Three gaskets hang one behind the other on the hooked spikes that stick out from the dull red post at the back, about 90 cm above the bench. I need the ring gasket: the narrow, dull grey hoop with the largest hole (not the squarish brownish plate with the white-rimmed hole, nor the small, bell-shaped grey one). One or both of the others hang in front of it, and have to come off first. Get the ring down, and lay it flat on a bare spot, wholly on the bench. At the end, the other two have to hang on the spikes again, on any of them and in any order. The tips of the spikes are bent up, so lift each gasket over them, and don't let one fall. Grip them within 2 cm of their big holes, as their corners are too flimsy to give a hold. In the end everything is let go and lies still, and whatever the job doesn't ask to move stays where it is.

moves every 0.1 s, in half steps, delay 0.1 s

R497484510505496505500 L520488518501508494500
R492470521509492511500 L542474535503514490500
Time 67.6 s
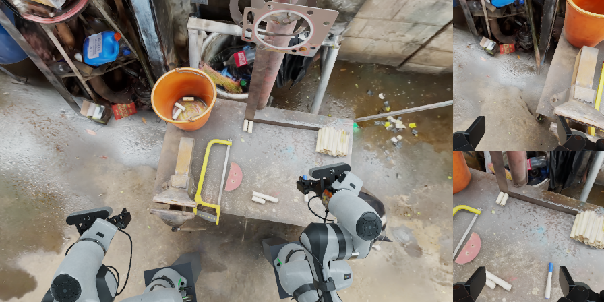C577 R580749282491588547598500519089e590706131 L401746250491587549598501518089e443706104

R490454531514488514500 L563462553502522484500
R487456530514488514500 L554462552502520486500
R482450532514486516500 L555458560502524484500
R478446537516484518500 L558456564500524482500
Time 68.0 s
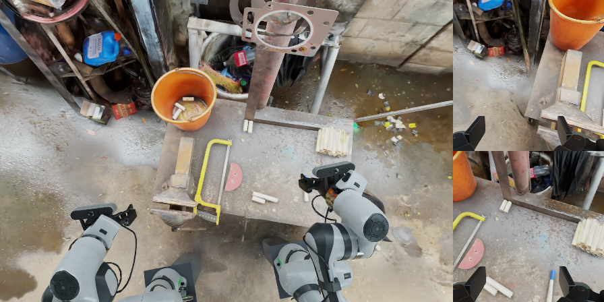C577 R581745285486585552598503522089e592706132 L408743255499586551599495511089e438704106

R479440541518482520500 L565450569502528482500
R482450536514484516500 L551456556500522486500
R482450536514484516500 L555456558502524486500
R481446541514484516500 L559454559504524483500
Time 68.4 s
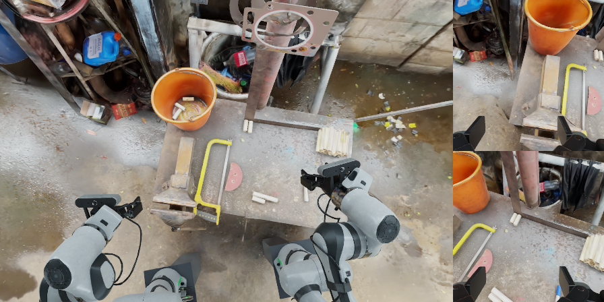C577 R579739289476579557595509529089e598706133 L417737263512585551599487500089e430697111

R481440545516484518500 L568450564506526481500
R484450538514486516500 L553458554506522485500
R484448538514486516500 L555458556507522487500
R483446540514486516500 L559456559508524485500
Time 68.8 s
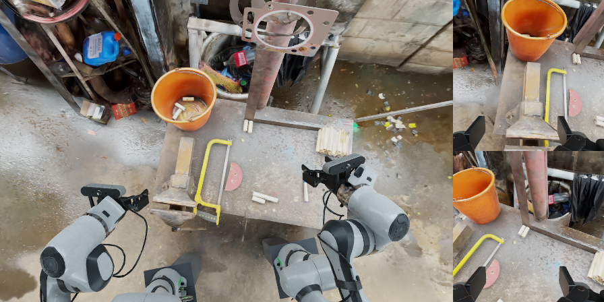C577 R577733293467573560593513535089e603705136 L426732270523582552597479490089e424693117

R483440542516484518500 L568450564510526483500
R484448536514486514500 L555458554509520487500
R484446538514486516500 L557458556509520487500
R485444540516486516500 L561454559510522485500
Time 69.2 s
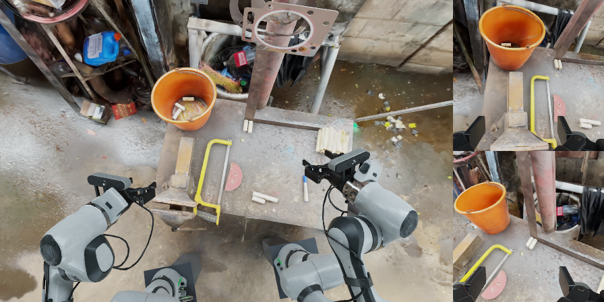C577 R576727297459566563590517541089e609704139 L435728277534578552594473480089e419690123

R485438544518484518500 L570448564512526482500
R486448538516486514500 L555456554509522487500
R486448538516486516500 L557456556511520487460
R485444540516486516500 L561452559512520484460
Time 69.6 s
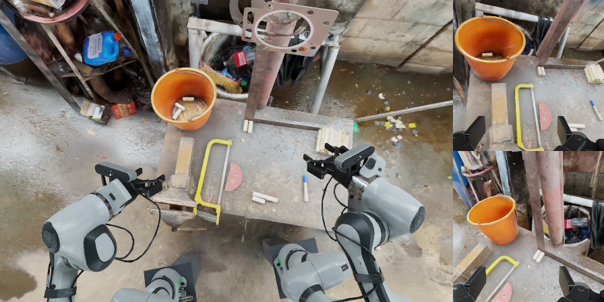C577 R574721301451559564586520547089e614704142 L443723283544574552590468470089e415687129

R485438542518484518500 L570446562514522482460
R488446536516488514500 L556456552512518484460
R488446538516488516460 L557454554512518484471
R487444540516488516460 L561450555514518484481
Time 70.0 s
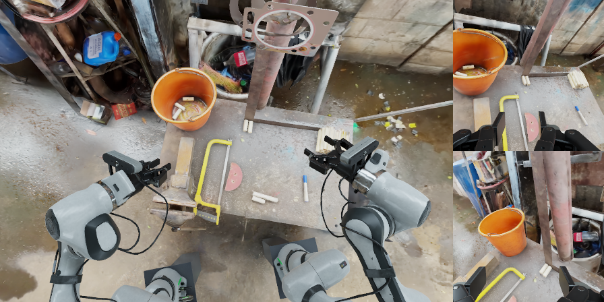C577 R573715306443550565581523554089e621704147 L453718290555566551583462460031e412685137

R487438542518486518460 L570444560516522482500
R488446536516488514460 L556452552514518486500
R488444538516488514476 L559452553514518484500
R489442540516488516485 L561448555516518484500
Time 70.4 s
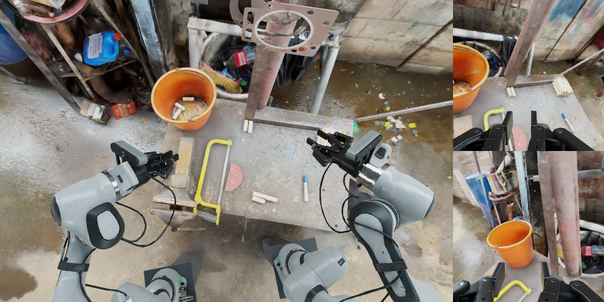C577 R571709310436542565576525560037e628705152 L462712296564559549576458451027e410683144

R487436542518486518500 L570442560518520482500
R490446535516488514500 L554452552514516486500
R487436542520486518500 L566440561518516480500
R484422548525484523500 L579426569523518473500
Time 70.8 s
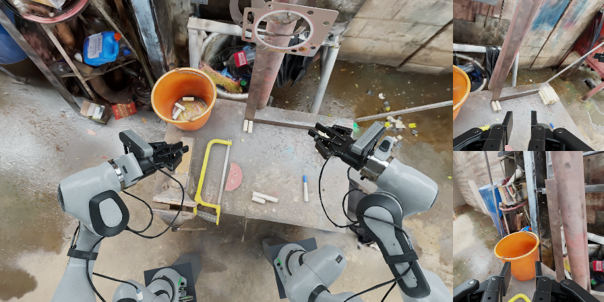C577 R570703315430533563571526565034e634706160 L471706302573549547568455442027e409681153

R482408554527480527500 L594410578530520466500
R479400557530476531500 L601406585532522464500
R481396557530474533500 L599404587532520464500
R482392552533474536500 L595400587532520464500
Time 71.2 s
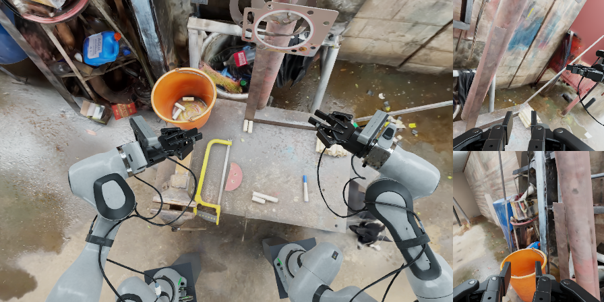C577 R567693324422518559562525574034e642709173 L485694311586526544551451429027e411680164

R484390548533474536500 L582398583532516464500
R487390544533474538500 L570396580534512462500
R489390544533476538500 L560396578534508462500
R491390543533476540500 L555398574534506462500
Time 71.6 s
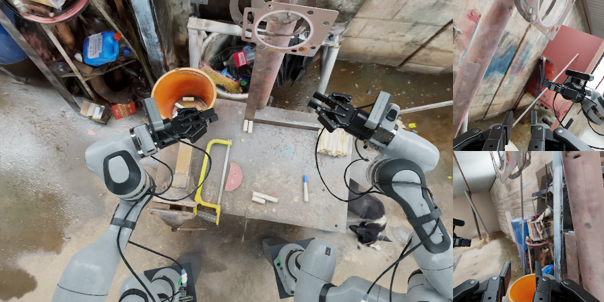C577 R564681332414500551550521584034e650715190 L496680321592500539534452419027e421679177

R491390545533476540500 L549400573534504462500
R491392547533474540500 L543402573534504462500
R493392547533474540500 L531408573532498462500
R493394547531474539500 L517416575528494462500
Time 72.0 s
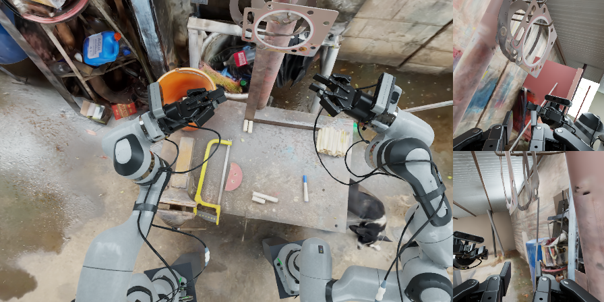C577 R561668340411481541538515591034e653723209 L502666330589472535521458412027e434680186

R497396545531472539500 L503422574526490461500
R499396544531472539500 L492422571526490461500
R501398546533474538500 L488422570525488459500
R502400548533474538500 L488422568525488459500
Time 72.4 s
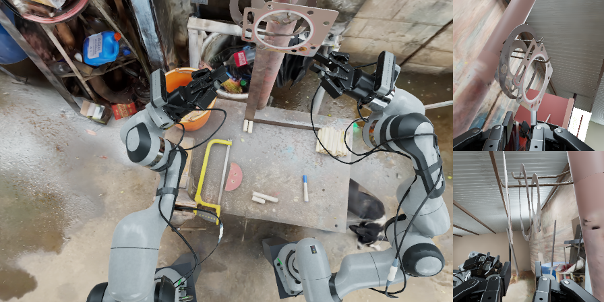C577 R558655347411464526525507596034e649730228 L501655340578448536517463409027e446684196

R506426534524480531500 L502438554521492471500
R511452521515488522500 L515454539514496486500
R515474504510494515500 L515468524510498497500
R517484492507496509500 L512468515508498499500
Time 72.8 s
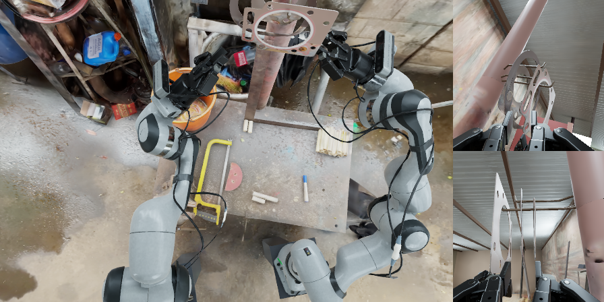C577 R556648354413453517518502598034e643734240 L502649346570438534516467407027e452689202

R518486484507498507500 L508470513
R516488484507498505500e505502493 L505474511
R512488484505498505500e505500493 L508476515e494508517
R511492487503498506500 L510478517e494510519
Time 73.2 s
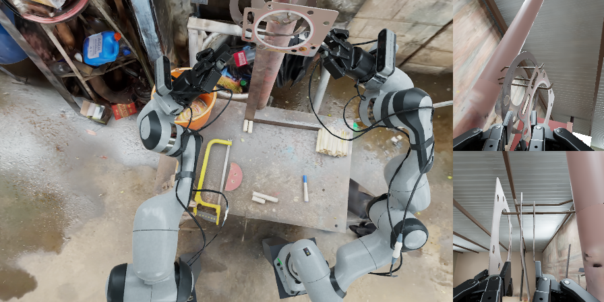C577 R558647353414451515517500598034e643734241 L503646347570437533516468406027e452690204

R505496491 L510478517
R499498494 L510480513
R495502495 L507484511
R496504496 L507488509
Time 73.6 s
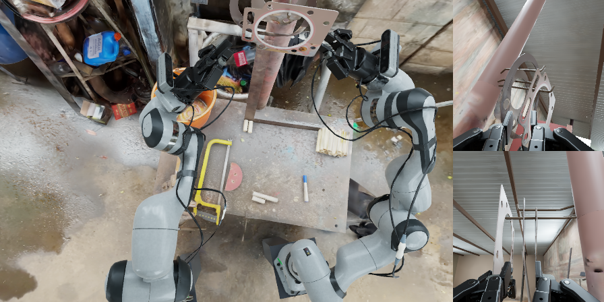C577 R559646352415450515517500598034e644734240 L504645348569436533515468407027e452690205

R496504496 L505492509
R496504498 L503492510
L503492510
L503492510
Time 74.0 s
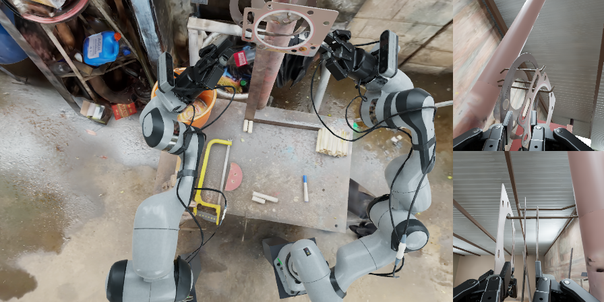C577 R558646352415450514517500599034e644734241 L505644348569436533515468406027e452691206

L503494508
L503496506
hold
hold
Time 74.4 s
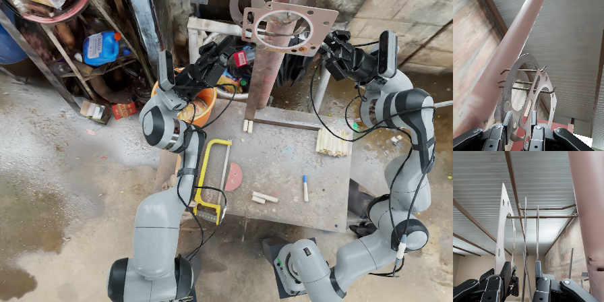C577 R558646352415450514516500599034e644734241 L505644349570437533516469406027e452691207

hold
hold
hold
hold
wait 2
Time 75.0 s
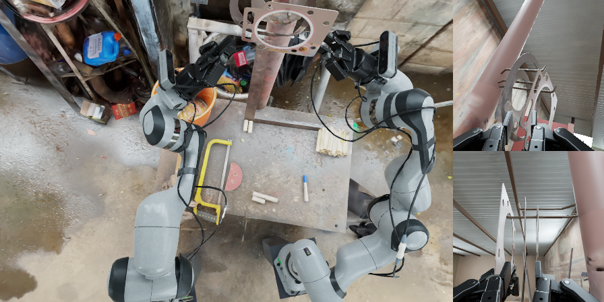C577 R559646352415450515517500599034e644734240 L505644349570437533516469406027e452692207

hold
hold
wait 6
L502494502498500500511
L507488505498500500511
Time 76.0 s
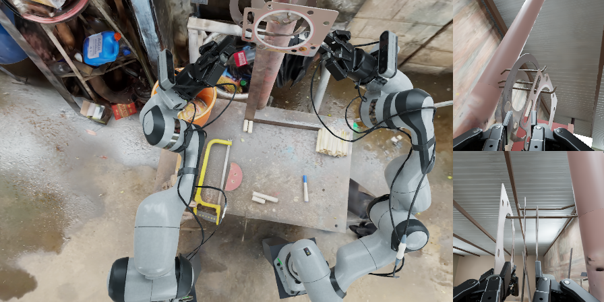C577 R559646352415450515517500599034e644734240 L505643349570436533516469406027e452692207

L509482509500500500510
L513478511
L518478514
L520482518
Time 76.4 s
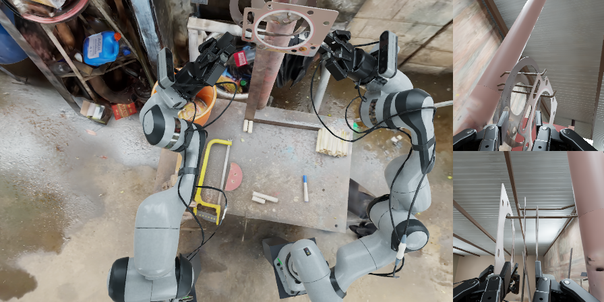C577 R559646352415450515517500599034e644734240 L505640350569436534516468407038e453692207

L522484520
L522486520e498520530
L522486518e495518529
L520486514
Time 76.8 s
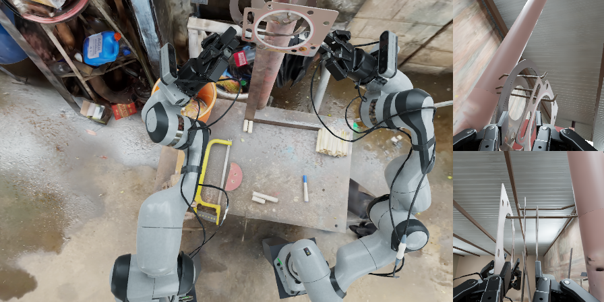C577 R559646352415450515517500599034e644734240 L507638351568435534516467407038e453693209

L521490510503500506500
L523494505503500508500
L527496505501500508500
L527496505501500508500
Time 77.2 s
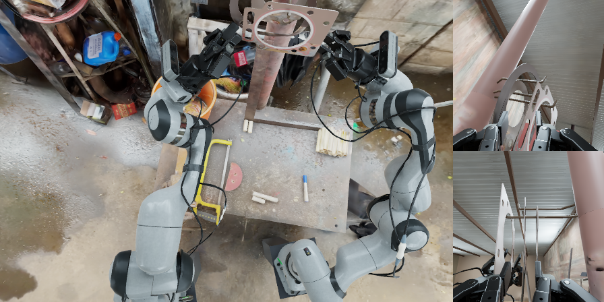C577 R559646352415450515517500599034e644734240 L509634351567434534515467407038e453694211

L527494505501500508500
L529494503501502508500
L530492502501502508500
L532492502501502508500
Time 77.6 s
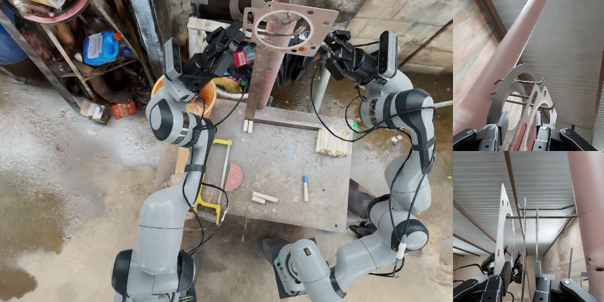C577 R559646352415450515517500599034e644734240 L511632351567434534515467407038e453695211

L536488502501500508500e498514518
L540486501501500508500e498514520
L542482499503500510500
L538478500503500510500
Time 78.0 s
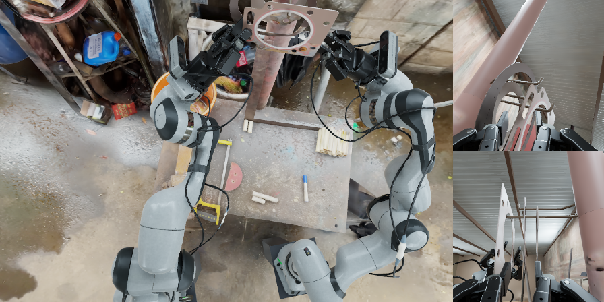C577 R559646352415450515517500599034e644734240 L514630351567434534514466407038e453695212

L538480500503498510500
L540482501503500510500
L543486503503500510500
L543486503503500510500
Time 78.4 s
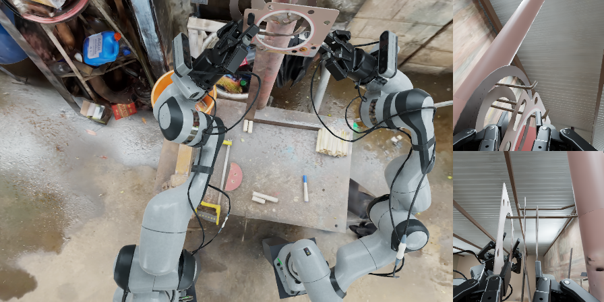C577 R559646352415450515517500599034e644734240 L518624350567434534515467407038e454697213

L541490503503500510500
L537492504501500510500
L528496499501502510500
L521500493501502510500
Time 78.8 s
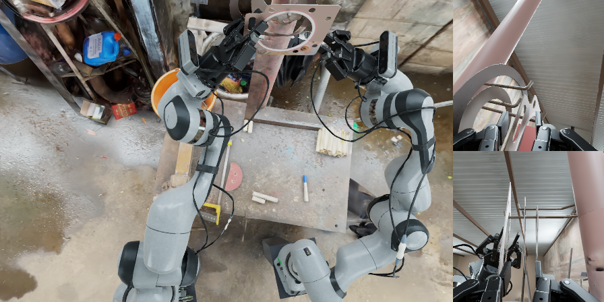C577 R559646352415450515517500599034e644734240 L522621349567434534515467407038e455698215

L517502490503500510489
L512504486503500510489
L512504484501500510490
L514504480501500510484
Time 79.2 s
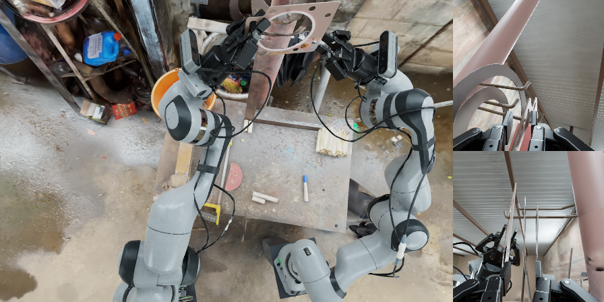C577 R558646352415450515517500599034e644734240 L522620348568434534515467407027e456698215

L513502474501500508485
L512506478501500508486
L512510480501500508489
L510514483499498508489
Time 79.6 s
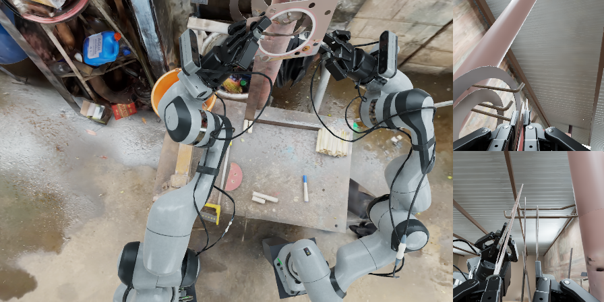C577 R558646352415450515517500599034e644734240 L523619346568434533514468406010e455698214

L509516487499498508489e485478478
L509516487501498508500e486480480
L507516489501498508500
L505516491503498508500
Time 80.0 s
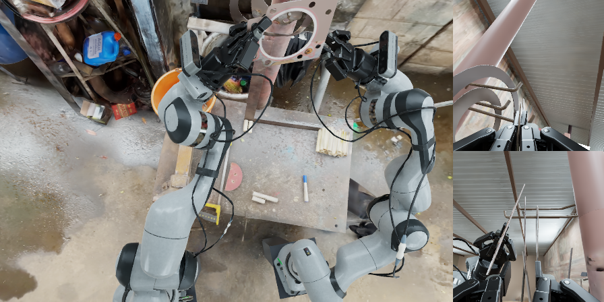C577 R558646352415450515517500599034e644734240 L523619346568434533513467407004e455696213

L505516493503496508496
L505516495501498508496
L506516497
L504516502
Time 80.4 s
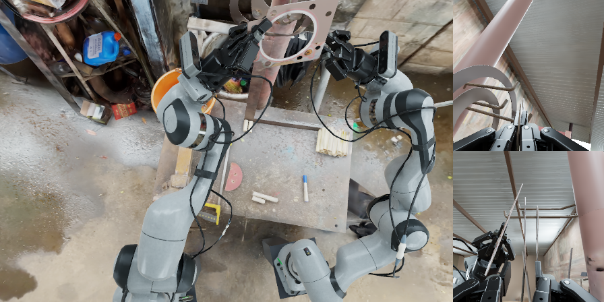C577 R558646352415450515517500599034e644734240 L523619344569436533515468406004e454695212

L504516504
L505516505
L505516505
L505514507
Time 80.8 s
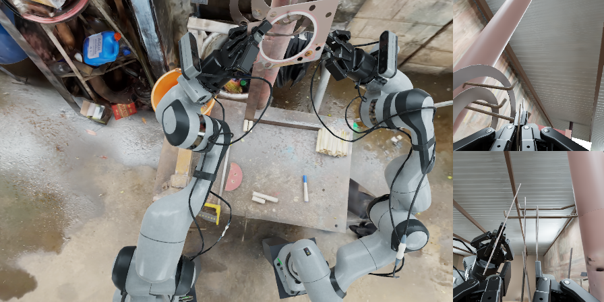C577 R558646352415450515517500599034e644734240 L523619344569436533516468406004e453695211

R500500500500500500492 L505504507
R500500500500500500492 L503494508
R500500500500500500492 L503482508
L503472508
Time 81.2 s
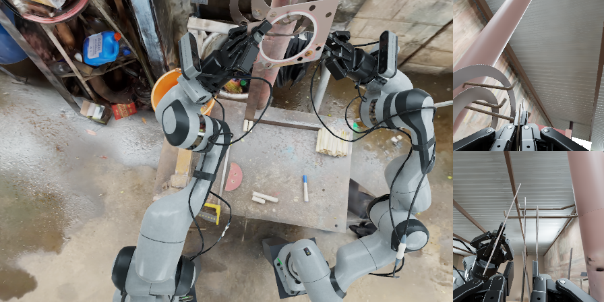C577 R558646352415450515517500599026e644734240 L523619344570436533516469406004e453694211

L501462508
L501454506
R490492499 L502442496
R480484500 L502438486
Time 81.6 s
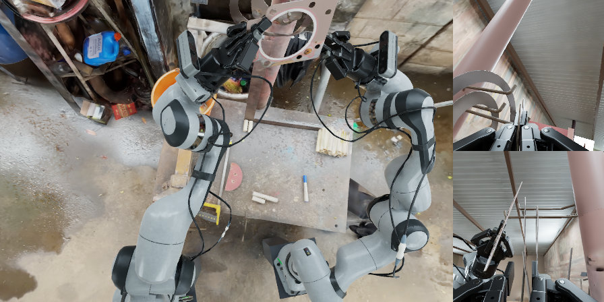C577 R558646352415450515517500599026e644734240 L523616344570437535518468407004e453695211

R472474501 L503432473
R464468500 L500430464
R460464503 L499428458
R460460505 L496426452
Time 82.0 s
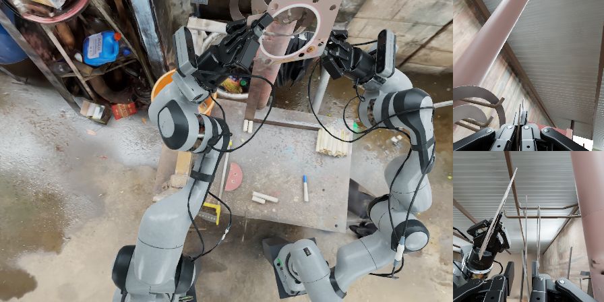C577 R554644351414451515518500598026e642732241 L522608340571438534517469406004e453694211

R464462506 L496424450
R469462510 L496424448
R473466511 L496428450
R477468511 L497436454
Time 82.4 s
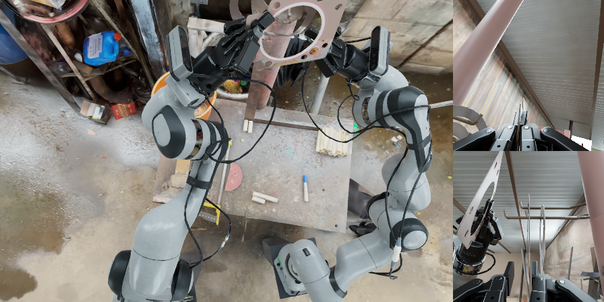C577 R549641351414452515518499598026e640729242 L521600333571438533517470406004e452692208

R481472510 L498444462
R481472510 L501460476
R481472510 L502472486
R483472510 L503480494
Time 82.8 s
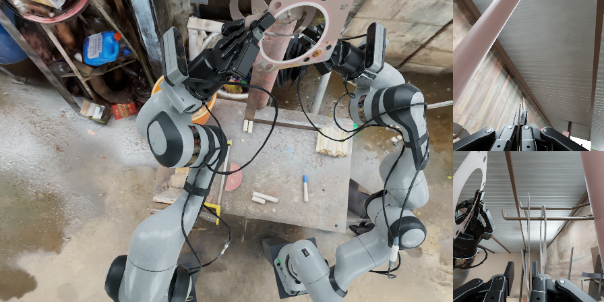C577 R546639352414452515518499598026e638728244 L520595329570437533517470406004e451690205

R485472510 L504482496
R485472510 L504482496
R485474510 L505482493
R487476510 L505482493
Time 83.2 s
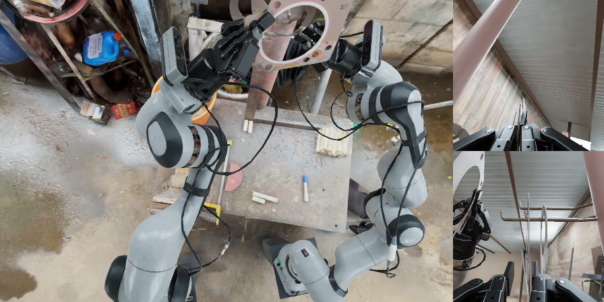C577 R543637352414452515518499598026e636727245 L520595329570437534517469407004e451690205

R491478509 L507486495
R497482510 L506490499
R499484512498498504474 L506498503
R501486512498498504474 L503500506
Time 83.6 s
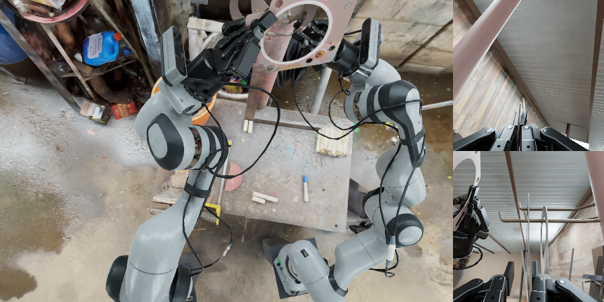C577 R542636353414451515518499598026e635726246 L521593328570437533516468407004e452691206

R501486510498496504474 L500502504
R499488508498496504489 L496498502
R497488508 L492496501
R497490506 L492496499
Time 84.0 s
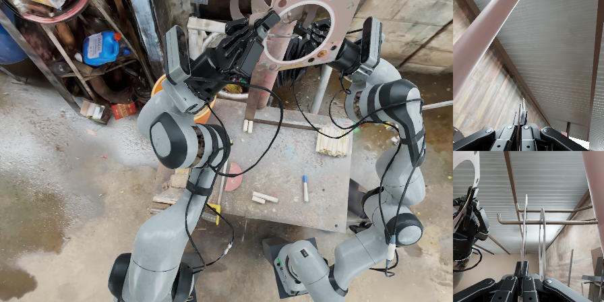C577 R542635354414451516518499598004e634726247 L522593328571438533516468407004e453692207

R498492504 L492496499
L494498501
L496498498
R504504496
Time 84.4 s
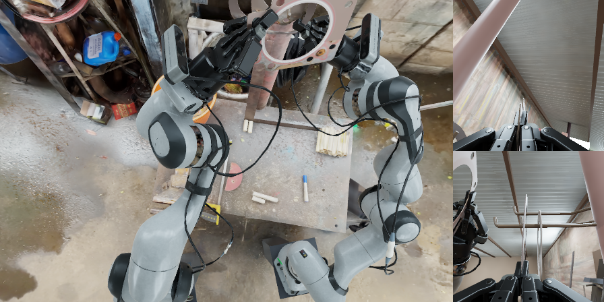C577 R542634355415449515517500599004e633726248 L521593329570438534516468407004e453692207

R502504496
R500506496
R500506496
R500506498
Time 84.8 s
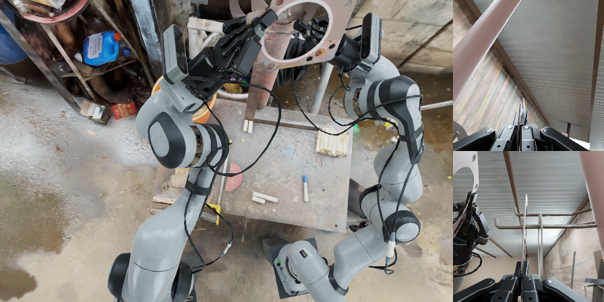C577 R542634354415449514516500599004e633726248 L521593329570437534516468407004e452692207

R500506498
R500506498
R500504498
R502504496
R500504496
R500504496
R498504496
R498504496
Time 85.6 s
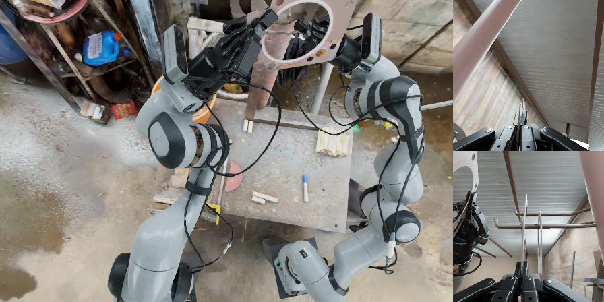C577 R542634354415449514517500599004e633726248 L521593328570437533516468407004e452692207

R498502498
hold
hold
hold
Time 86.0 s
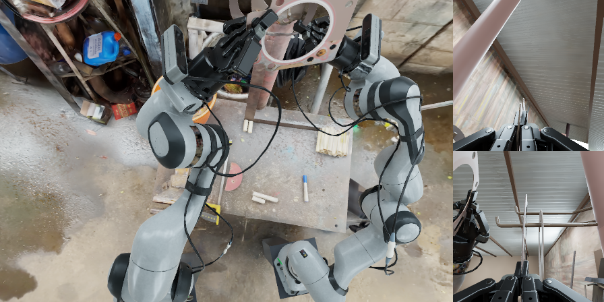C577 R542634354415450514516500599004e633726247 L521593328570437533516468406004e452692207

R500492498
R500484496
R499472488
R498460482
R496456470
R496460462
R497472456
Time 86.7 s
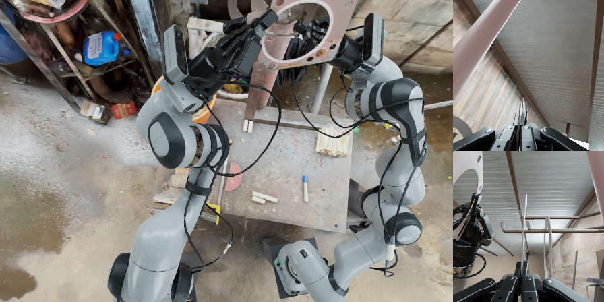C577 R541630350414450513516499599004e634724246 L521593328570437533516468406004e452692207

R496484450
R501500443
R505512437
R512520430497500506496
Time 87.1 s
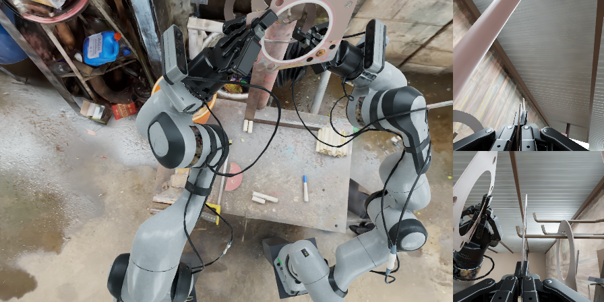C577 R539630343413453514517499599004e637723241 L521593328570437533516468406004e452691207

R517524425499500508496
R527544438491498509496
R535562452481498508496
R538572463477498509496
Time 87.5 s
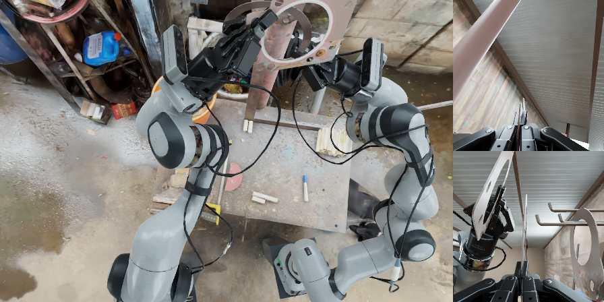C577 R540637335412456517518502598004e644725234 L521593328570437533516468406004e452691207

R538578467473500507496
R537580471470500506496
R533578474470500506496
R531580476468500506496
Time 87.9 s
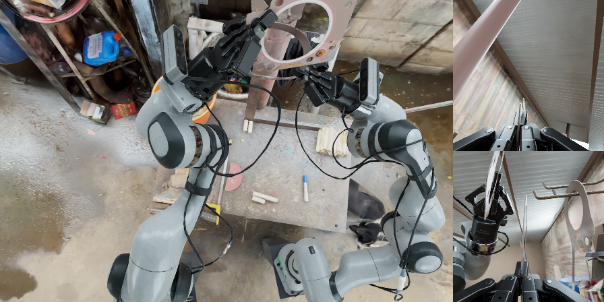C577 R544650332411460523518516597004e651729224 L521593328570437533516468406004e452691207

R532582478468500506496
R532578480470500506496
R534578480470500504496 L501508508
R534576480470500504496 L502516516
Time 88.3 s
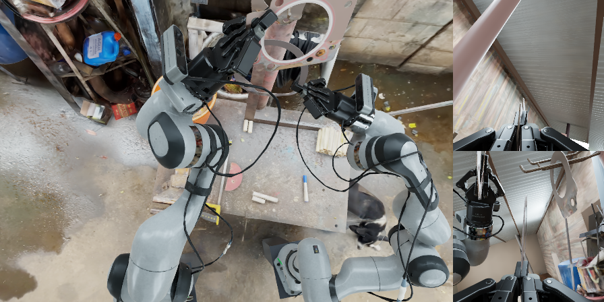C577 R546665329410467529520530593004e655730214 L521593328570437533516468406004e452691207

R534572480470500506496 L501522524
R532572480470500506496 L501528528
R532574480470500504496 L502530532
R530570480472500503496 L502528534
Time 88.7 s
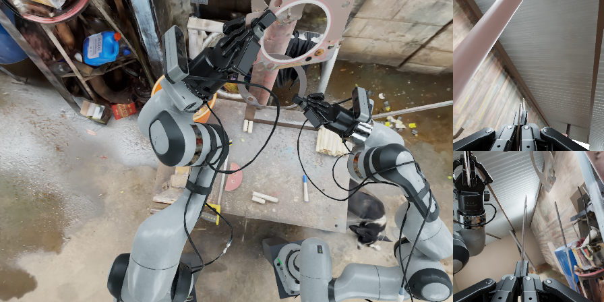C577 R550679326410474535521544587004e657731204 L521596331570437534516468407004e452692207

R530570480472500503496 L500528536
R530572478470500504496 L500528536
R528568481472500501496 L502526536
R528570483470500500496 L504526534
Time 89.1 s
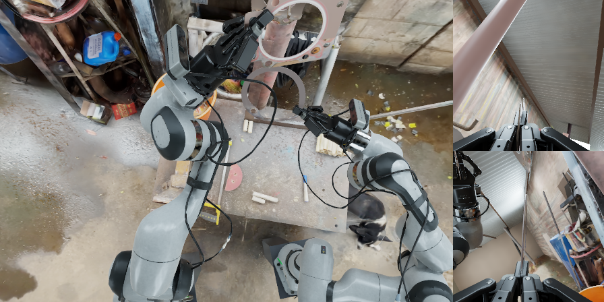C577 R553691324410480538522555581004e658731195 L520600334570437534516467407004e453693209

R528574485470500500496 L504524532
R527572489471500497496 L506522530
R525576489471502497496 L505522528
R525576489469502496496 L505520526
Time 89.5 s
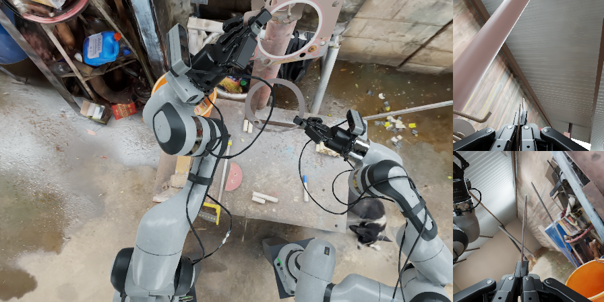C577 R557706320410488541523567571004e657730185 L520604338570437534516467407004e453694211

R525574491471502495496 L507520523
R525576491469500496496 L507520523
R527578491469500496496 L505522524
R527574493471500495496 L505522524
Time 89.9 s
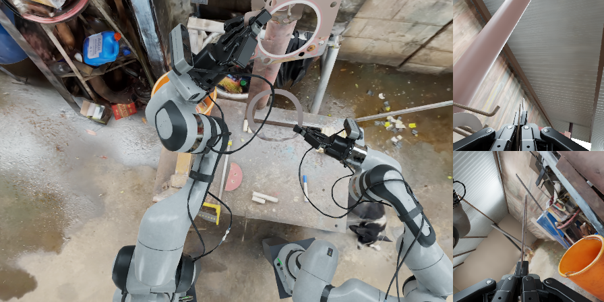C577 R560719317409497542524577559004e655726177 L521608341570437534516467407004e453695212

R527576493473502493496 L503524524
R527576491473502493496 L503526524
R527574491473500491496 L503526524
R529578491473500491496 L502524520
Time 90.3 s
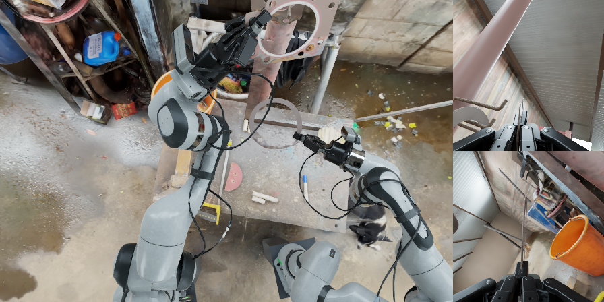C577 R563733315410505543526585546004e651722173 L522611343570437534516468407004e454696213

R529580491471500491496 L502522518
R529578493473500491496 L502518514
R529580491473500491496 L499518512
R529580491473498489496 L499518510
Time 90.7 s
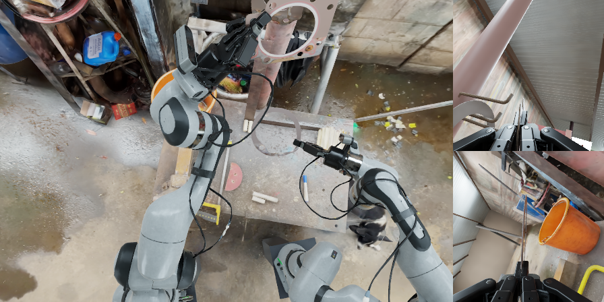C577 R566747312410514541529590533004e648717170 L522613344570437534516468407004e454697214

R529576491473498489496 L497516510
R531578492473498489496e481466510 L497516508
R531580492473500489496e482468516 L497514506
R531576492475500491496 L496514504
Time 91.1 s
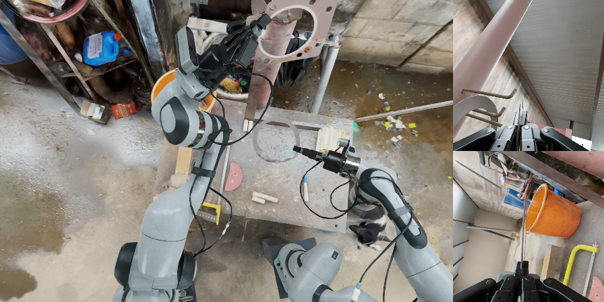C577 R569760309411523538532593518004e645712171 L523616345570437533516468406004e454697214

R531576490475498491496 L494512503
R531578490473498491496 L494512503
R531576492473498491496 L494510501
R530580496473498491496 L494508501
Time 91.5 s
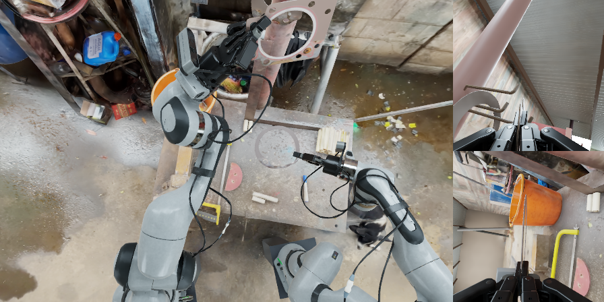C577 R572772306411529535534594506004e643709173 L523618345570437533516469406004e454696213

R526582501473498489496 L494504501
R523578505475496489496 L494502501
R519580510481496490496 L496500500
R518580514487494491496
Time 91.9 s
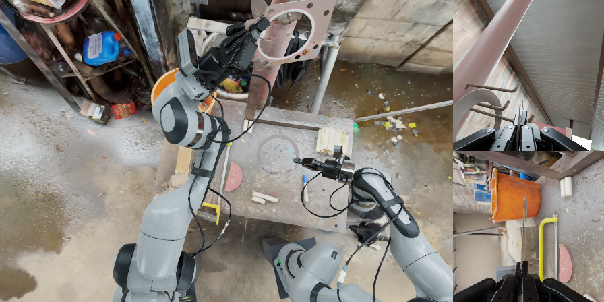C577 R574786302412537531536593491004e641705177 L522618345570437533516469406004e453696213

R518576520493496493496
R519578526499496494496
R518580530505496495496
R518580532509496495496
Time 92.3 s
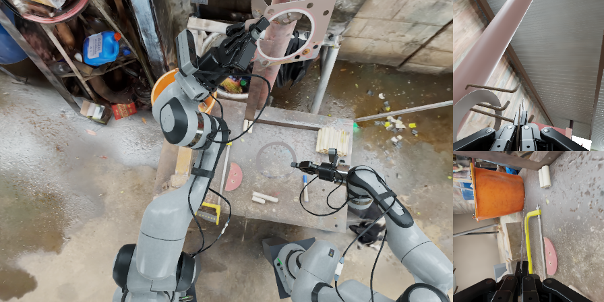C577 R575802300412540527537591483004e643706186 L522618345570437533516468406004e453696213

R514582535511496495496
R512578537512498497496
R509572541514498498496
R507548543514498500496
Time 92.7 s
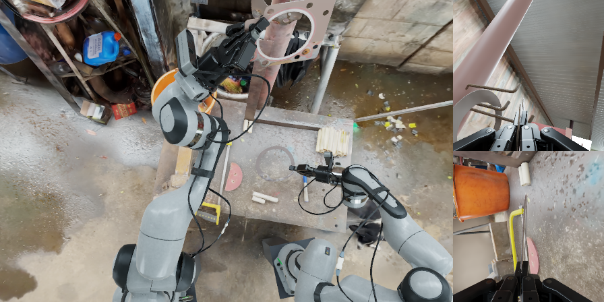C577 R576816299413543525540590482004e647709193 L522618345570437533516468406004e453696212

R505538544514500502496
R507532545514500502496
R509532543514500502496
R509530543514500500496
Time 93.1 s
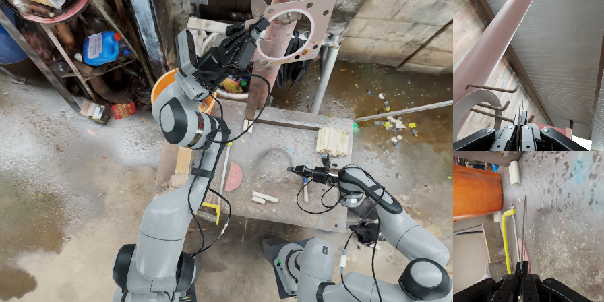C577 R576822299413543525539590482004e650714196 L522618345570437533516468406004e453696212

R509526543514500500496
R507522543514498500496e530552519
R509520541514498500496
R509518541512500501496
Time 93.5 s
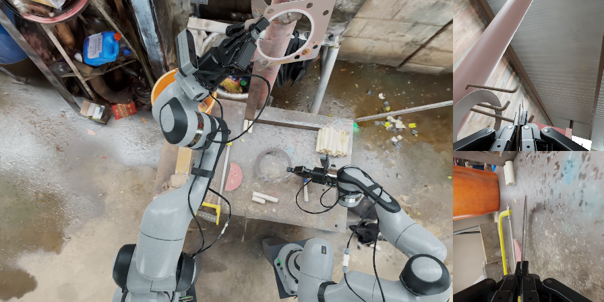C577 R576826299413542525539590483004e652717198 L522618345570437533516468406004e453696212

R509518541512500501496
R509520541512500499496
R509516541512500499496
R511514539512500497496
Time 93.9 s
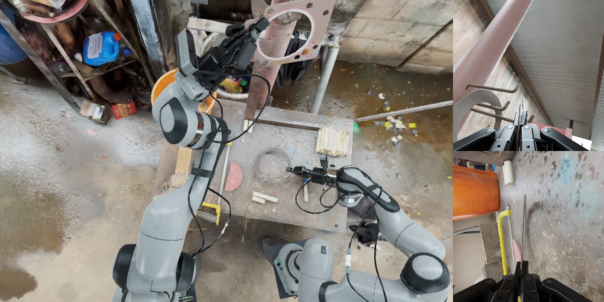C577 R576828299412541525538591483004e653719198 L522618345570437533516468406004e453696212

R511512539512500497496
R513510539512498497496
R512510537511498495496
R512508537511498495496
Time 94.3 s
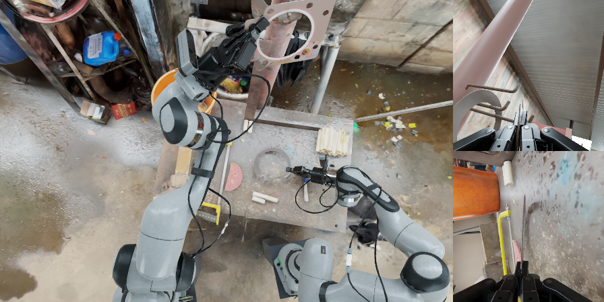C577 R576828300412541525538591484004e654721199 L522618345570437533516468406004e453696212

R510508533510500497496
R505504524508500499496
R502502514
R500500504
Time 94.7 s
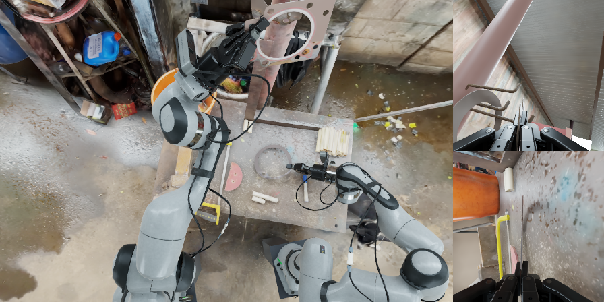C577 R577829304413541527539591488004e655723201 L522618345570437533516468406004e453696212

hold
R502496496
R502496496
R502496496
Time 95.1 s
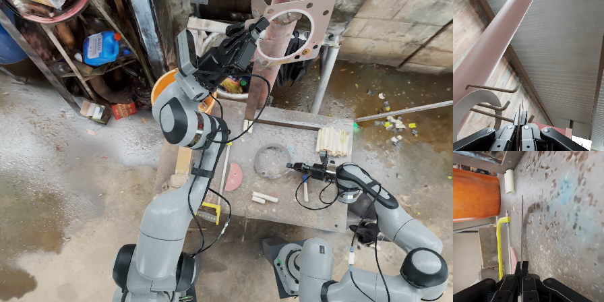C577 R577830305413541527539591489004e655724201 L522618345570437533516468406004e453696212

R502496496
R502496496
R502496496
R502496496
R502496496
R502496496
R502496496
R499496494
R497496494
R497496494
R495498495
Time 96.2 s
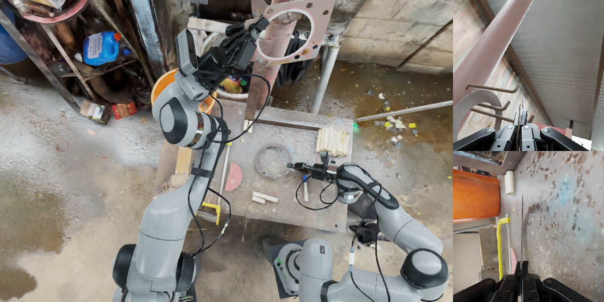C577 R577829305413540528539591489004e655724200 L522618345570437533516468406004e453696212

R497498492
R497500494
R499500494
hold
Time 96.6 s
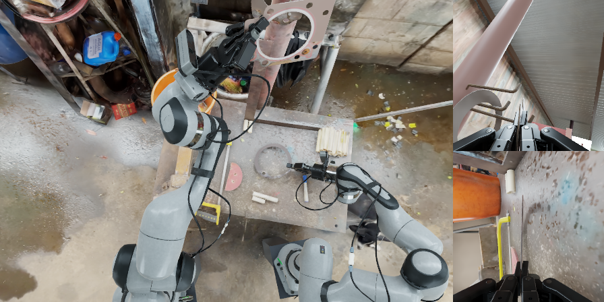C577 R577829304413541527539591489004e655724200 L522618345570437533516468406004e453696212

hold
hold
hold
hold
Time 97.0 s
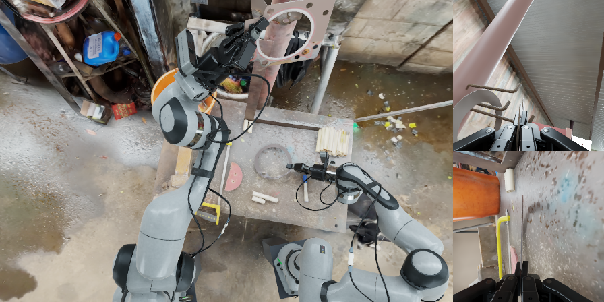C577 R577829304413541527539591489004e655723200 L522618345570437533516468407004e453696212

hold
R504510502495502491538 L500500500500500500530
R508520499494502481538 L500500500502500500530
R512532499491502471538 L500500504502500500530
R514540496486502463527 L499502510502500500517
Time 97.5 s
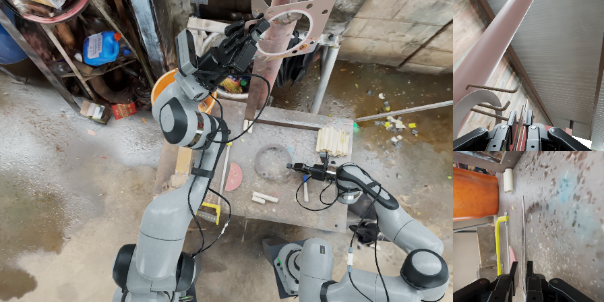C577 R578830304415544527543590488027e653721201 L522618345570437533516468407029e453696213

R514546496483500460514 L497506512502500500505
R514548498483500458500 L496510517
R526538497486500465500 L486524516
R538528494491500475500 L476538515
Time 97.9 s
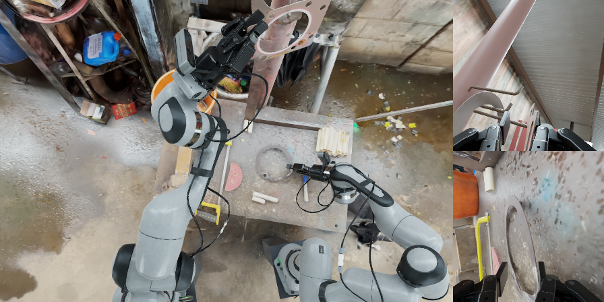C577 R579835303423559524556581484042e649714205 L520619346569436534516468407034e453696213

R551518490494500485500 L467548512
R559512489495502491500 L459556507
R555480489496502496500 L454556501
R551450492 L451552496
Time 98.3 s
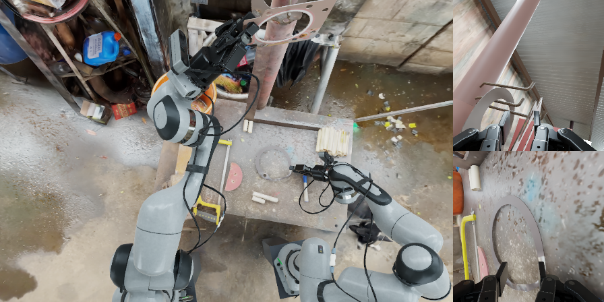C577 R585836300426564523561577482042e644708204 L515625349570437533515467407034e451695213

R546430497 L452546490
R538424501 L458540487
R529432503497502494500 L466536484
R519446504496504496500e468466472 L474530485
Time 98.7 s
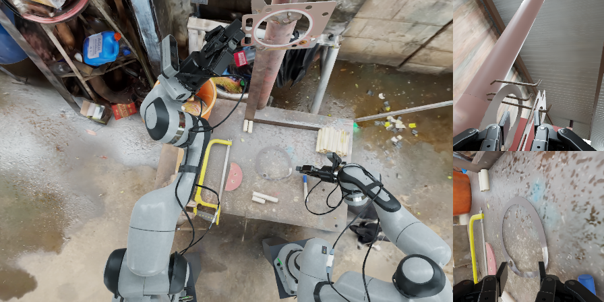C577 R591825299426563523561578483042e641703198 L509631350570437533515467407034e449693210

R511468505496504496500e482480484 L476528483
R505484505 L476526483
R503494506 L478526482
R501496508 L478524482
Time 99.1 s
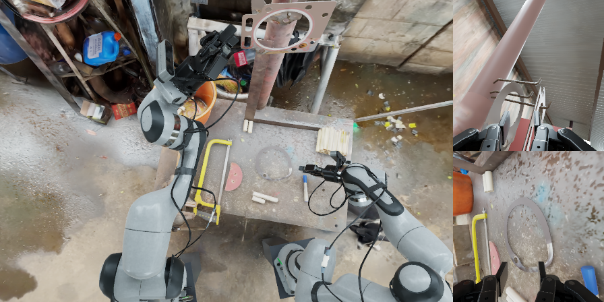C577 R592822298427565522562576482042e638699195 L506634349570436533514467407034e447691208

R503496510 L480524484
R503496510 L480522484
R503496510 L482522484
R505496509 L484520484
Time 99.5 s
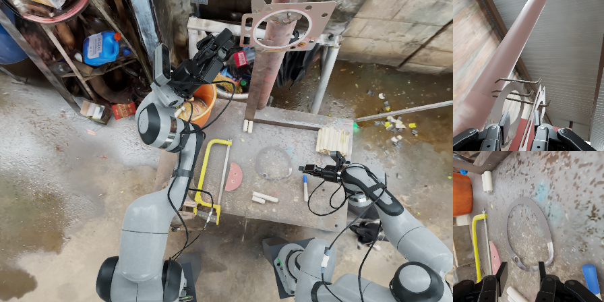C577 R591821298427565522562576481042e638699195 L504636348569436534514467407034e446690206

R505498509 L488516487504498504500
R505498507 L493512489504498504500
R505498507 L495510489504498504500
R501500506 L497510490505498505500
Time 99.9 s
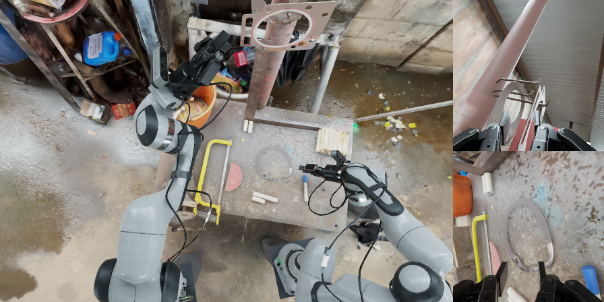C577 R592821299427565522562576481042e638699195 L503636347569436534514466407034e445689205

L499510490505498505500
L499510492504498504500
L501508494
L504506496
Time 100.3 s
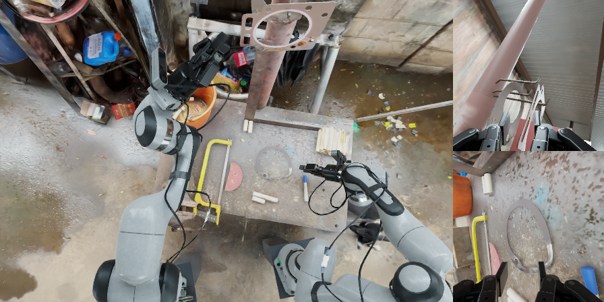C577 R592821299427565523562576481042e638699195 L502637346569435533516469406034e445689205

L506504497
L506502497
L504500498
hold
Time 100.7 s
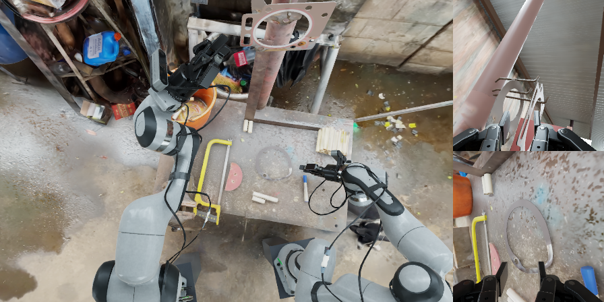C577 R592821299428565523562576481042e638699195 L502638346569436533516469406034e445688204

hold
hold
hold
hold
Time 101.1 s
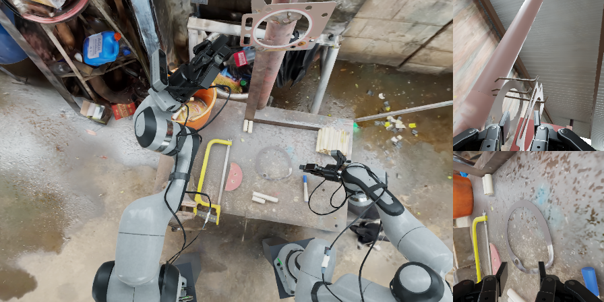C577 R592821300427565523562576481042e638700195 L502638346570436533516469406034e445688204

hold
hold
hold
hold
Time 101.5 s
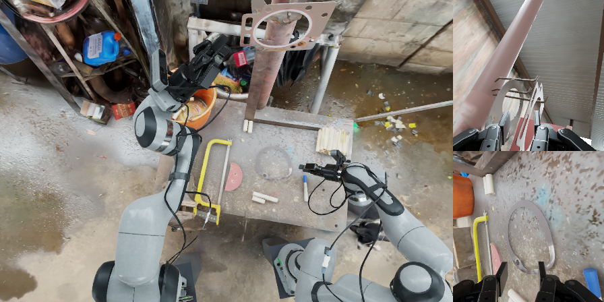C577 R592821300427564523562576481042e638700195 L502638346570436533516469406034e445688204

hold
hold
hold
hold
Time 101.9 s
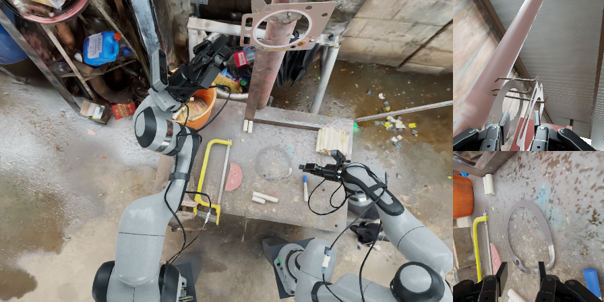C577 R592821300427564523562576481042e638700195 L502638346570436533516469406034e445688204

hold
hold
hold
hold
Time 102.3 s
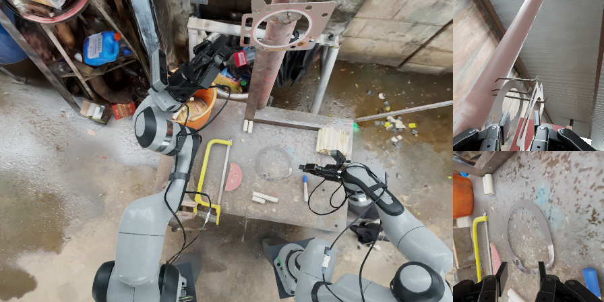C577 R592821300427564523562576481042e638700195 L502638346570436533516469406034e445688204

hold
hold
hold
hold
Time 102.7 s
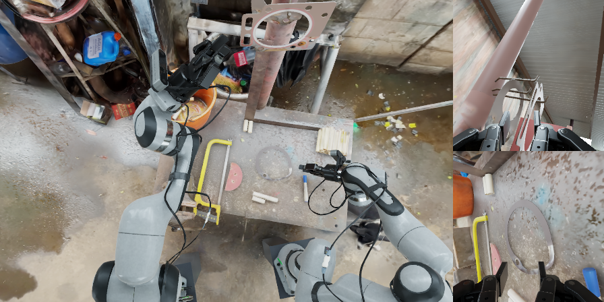C577 R592821300427564523562576481042e638700196 L502638346570436533516469406034e445688204

done
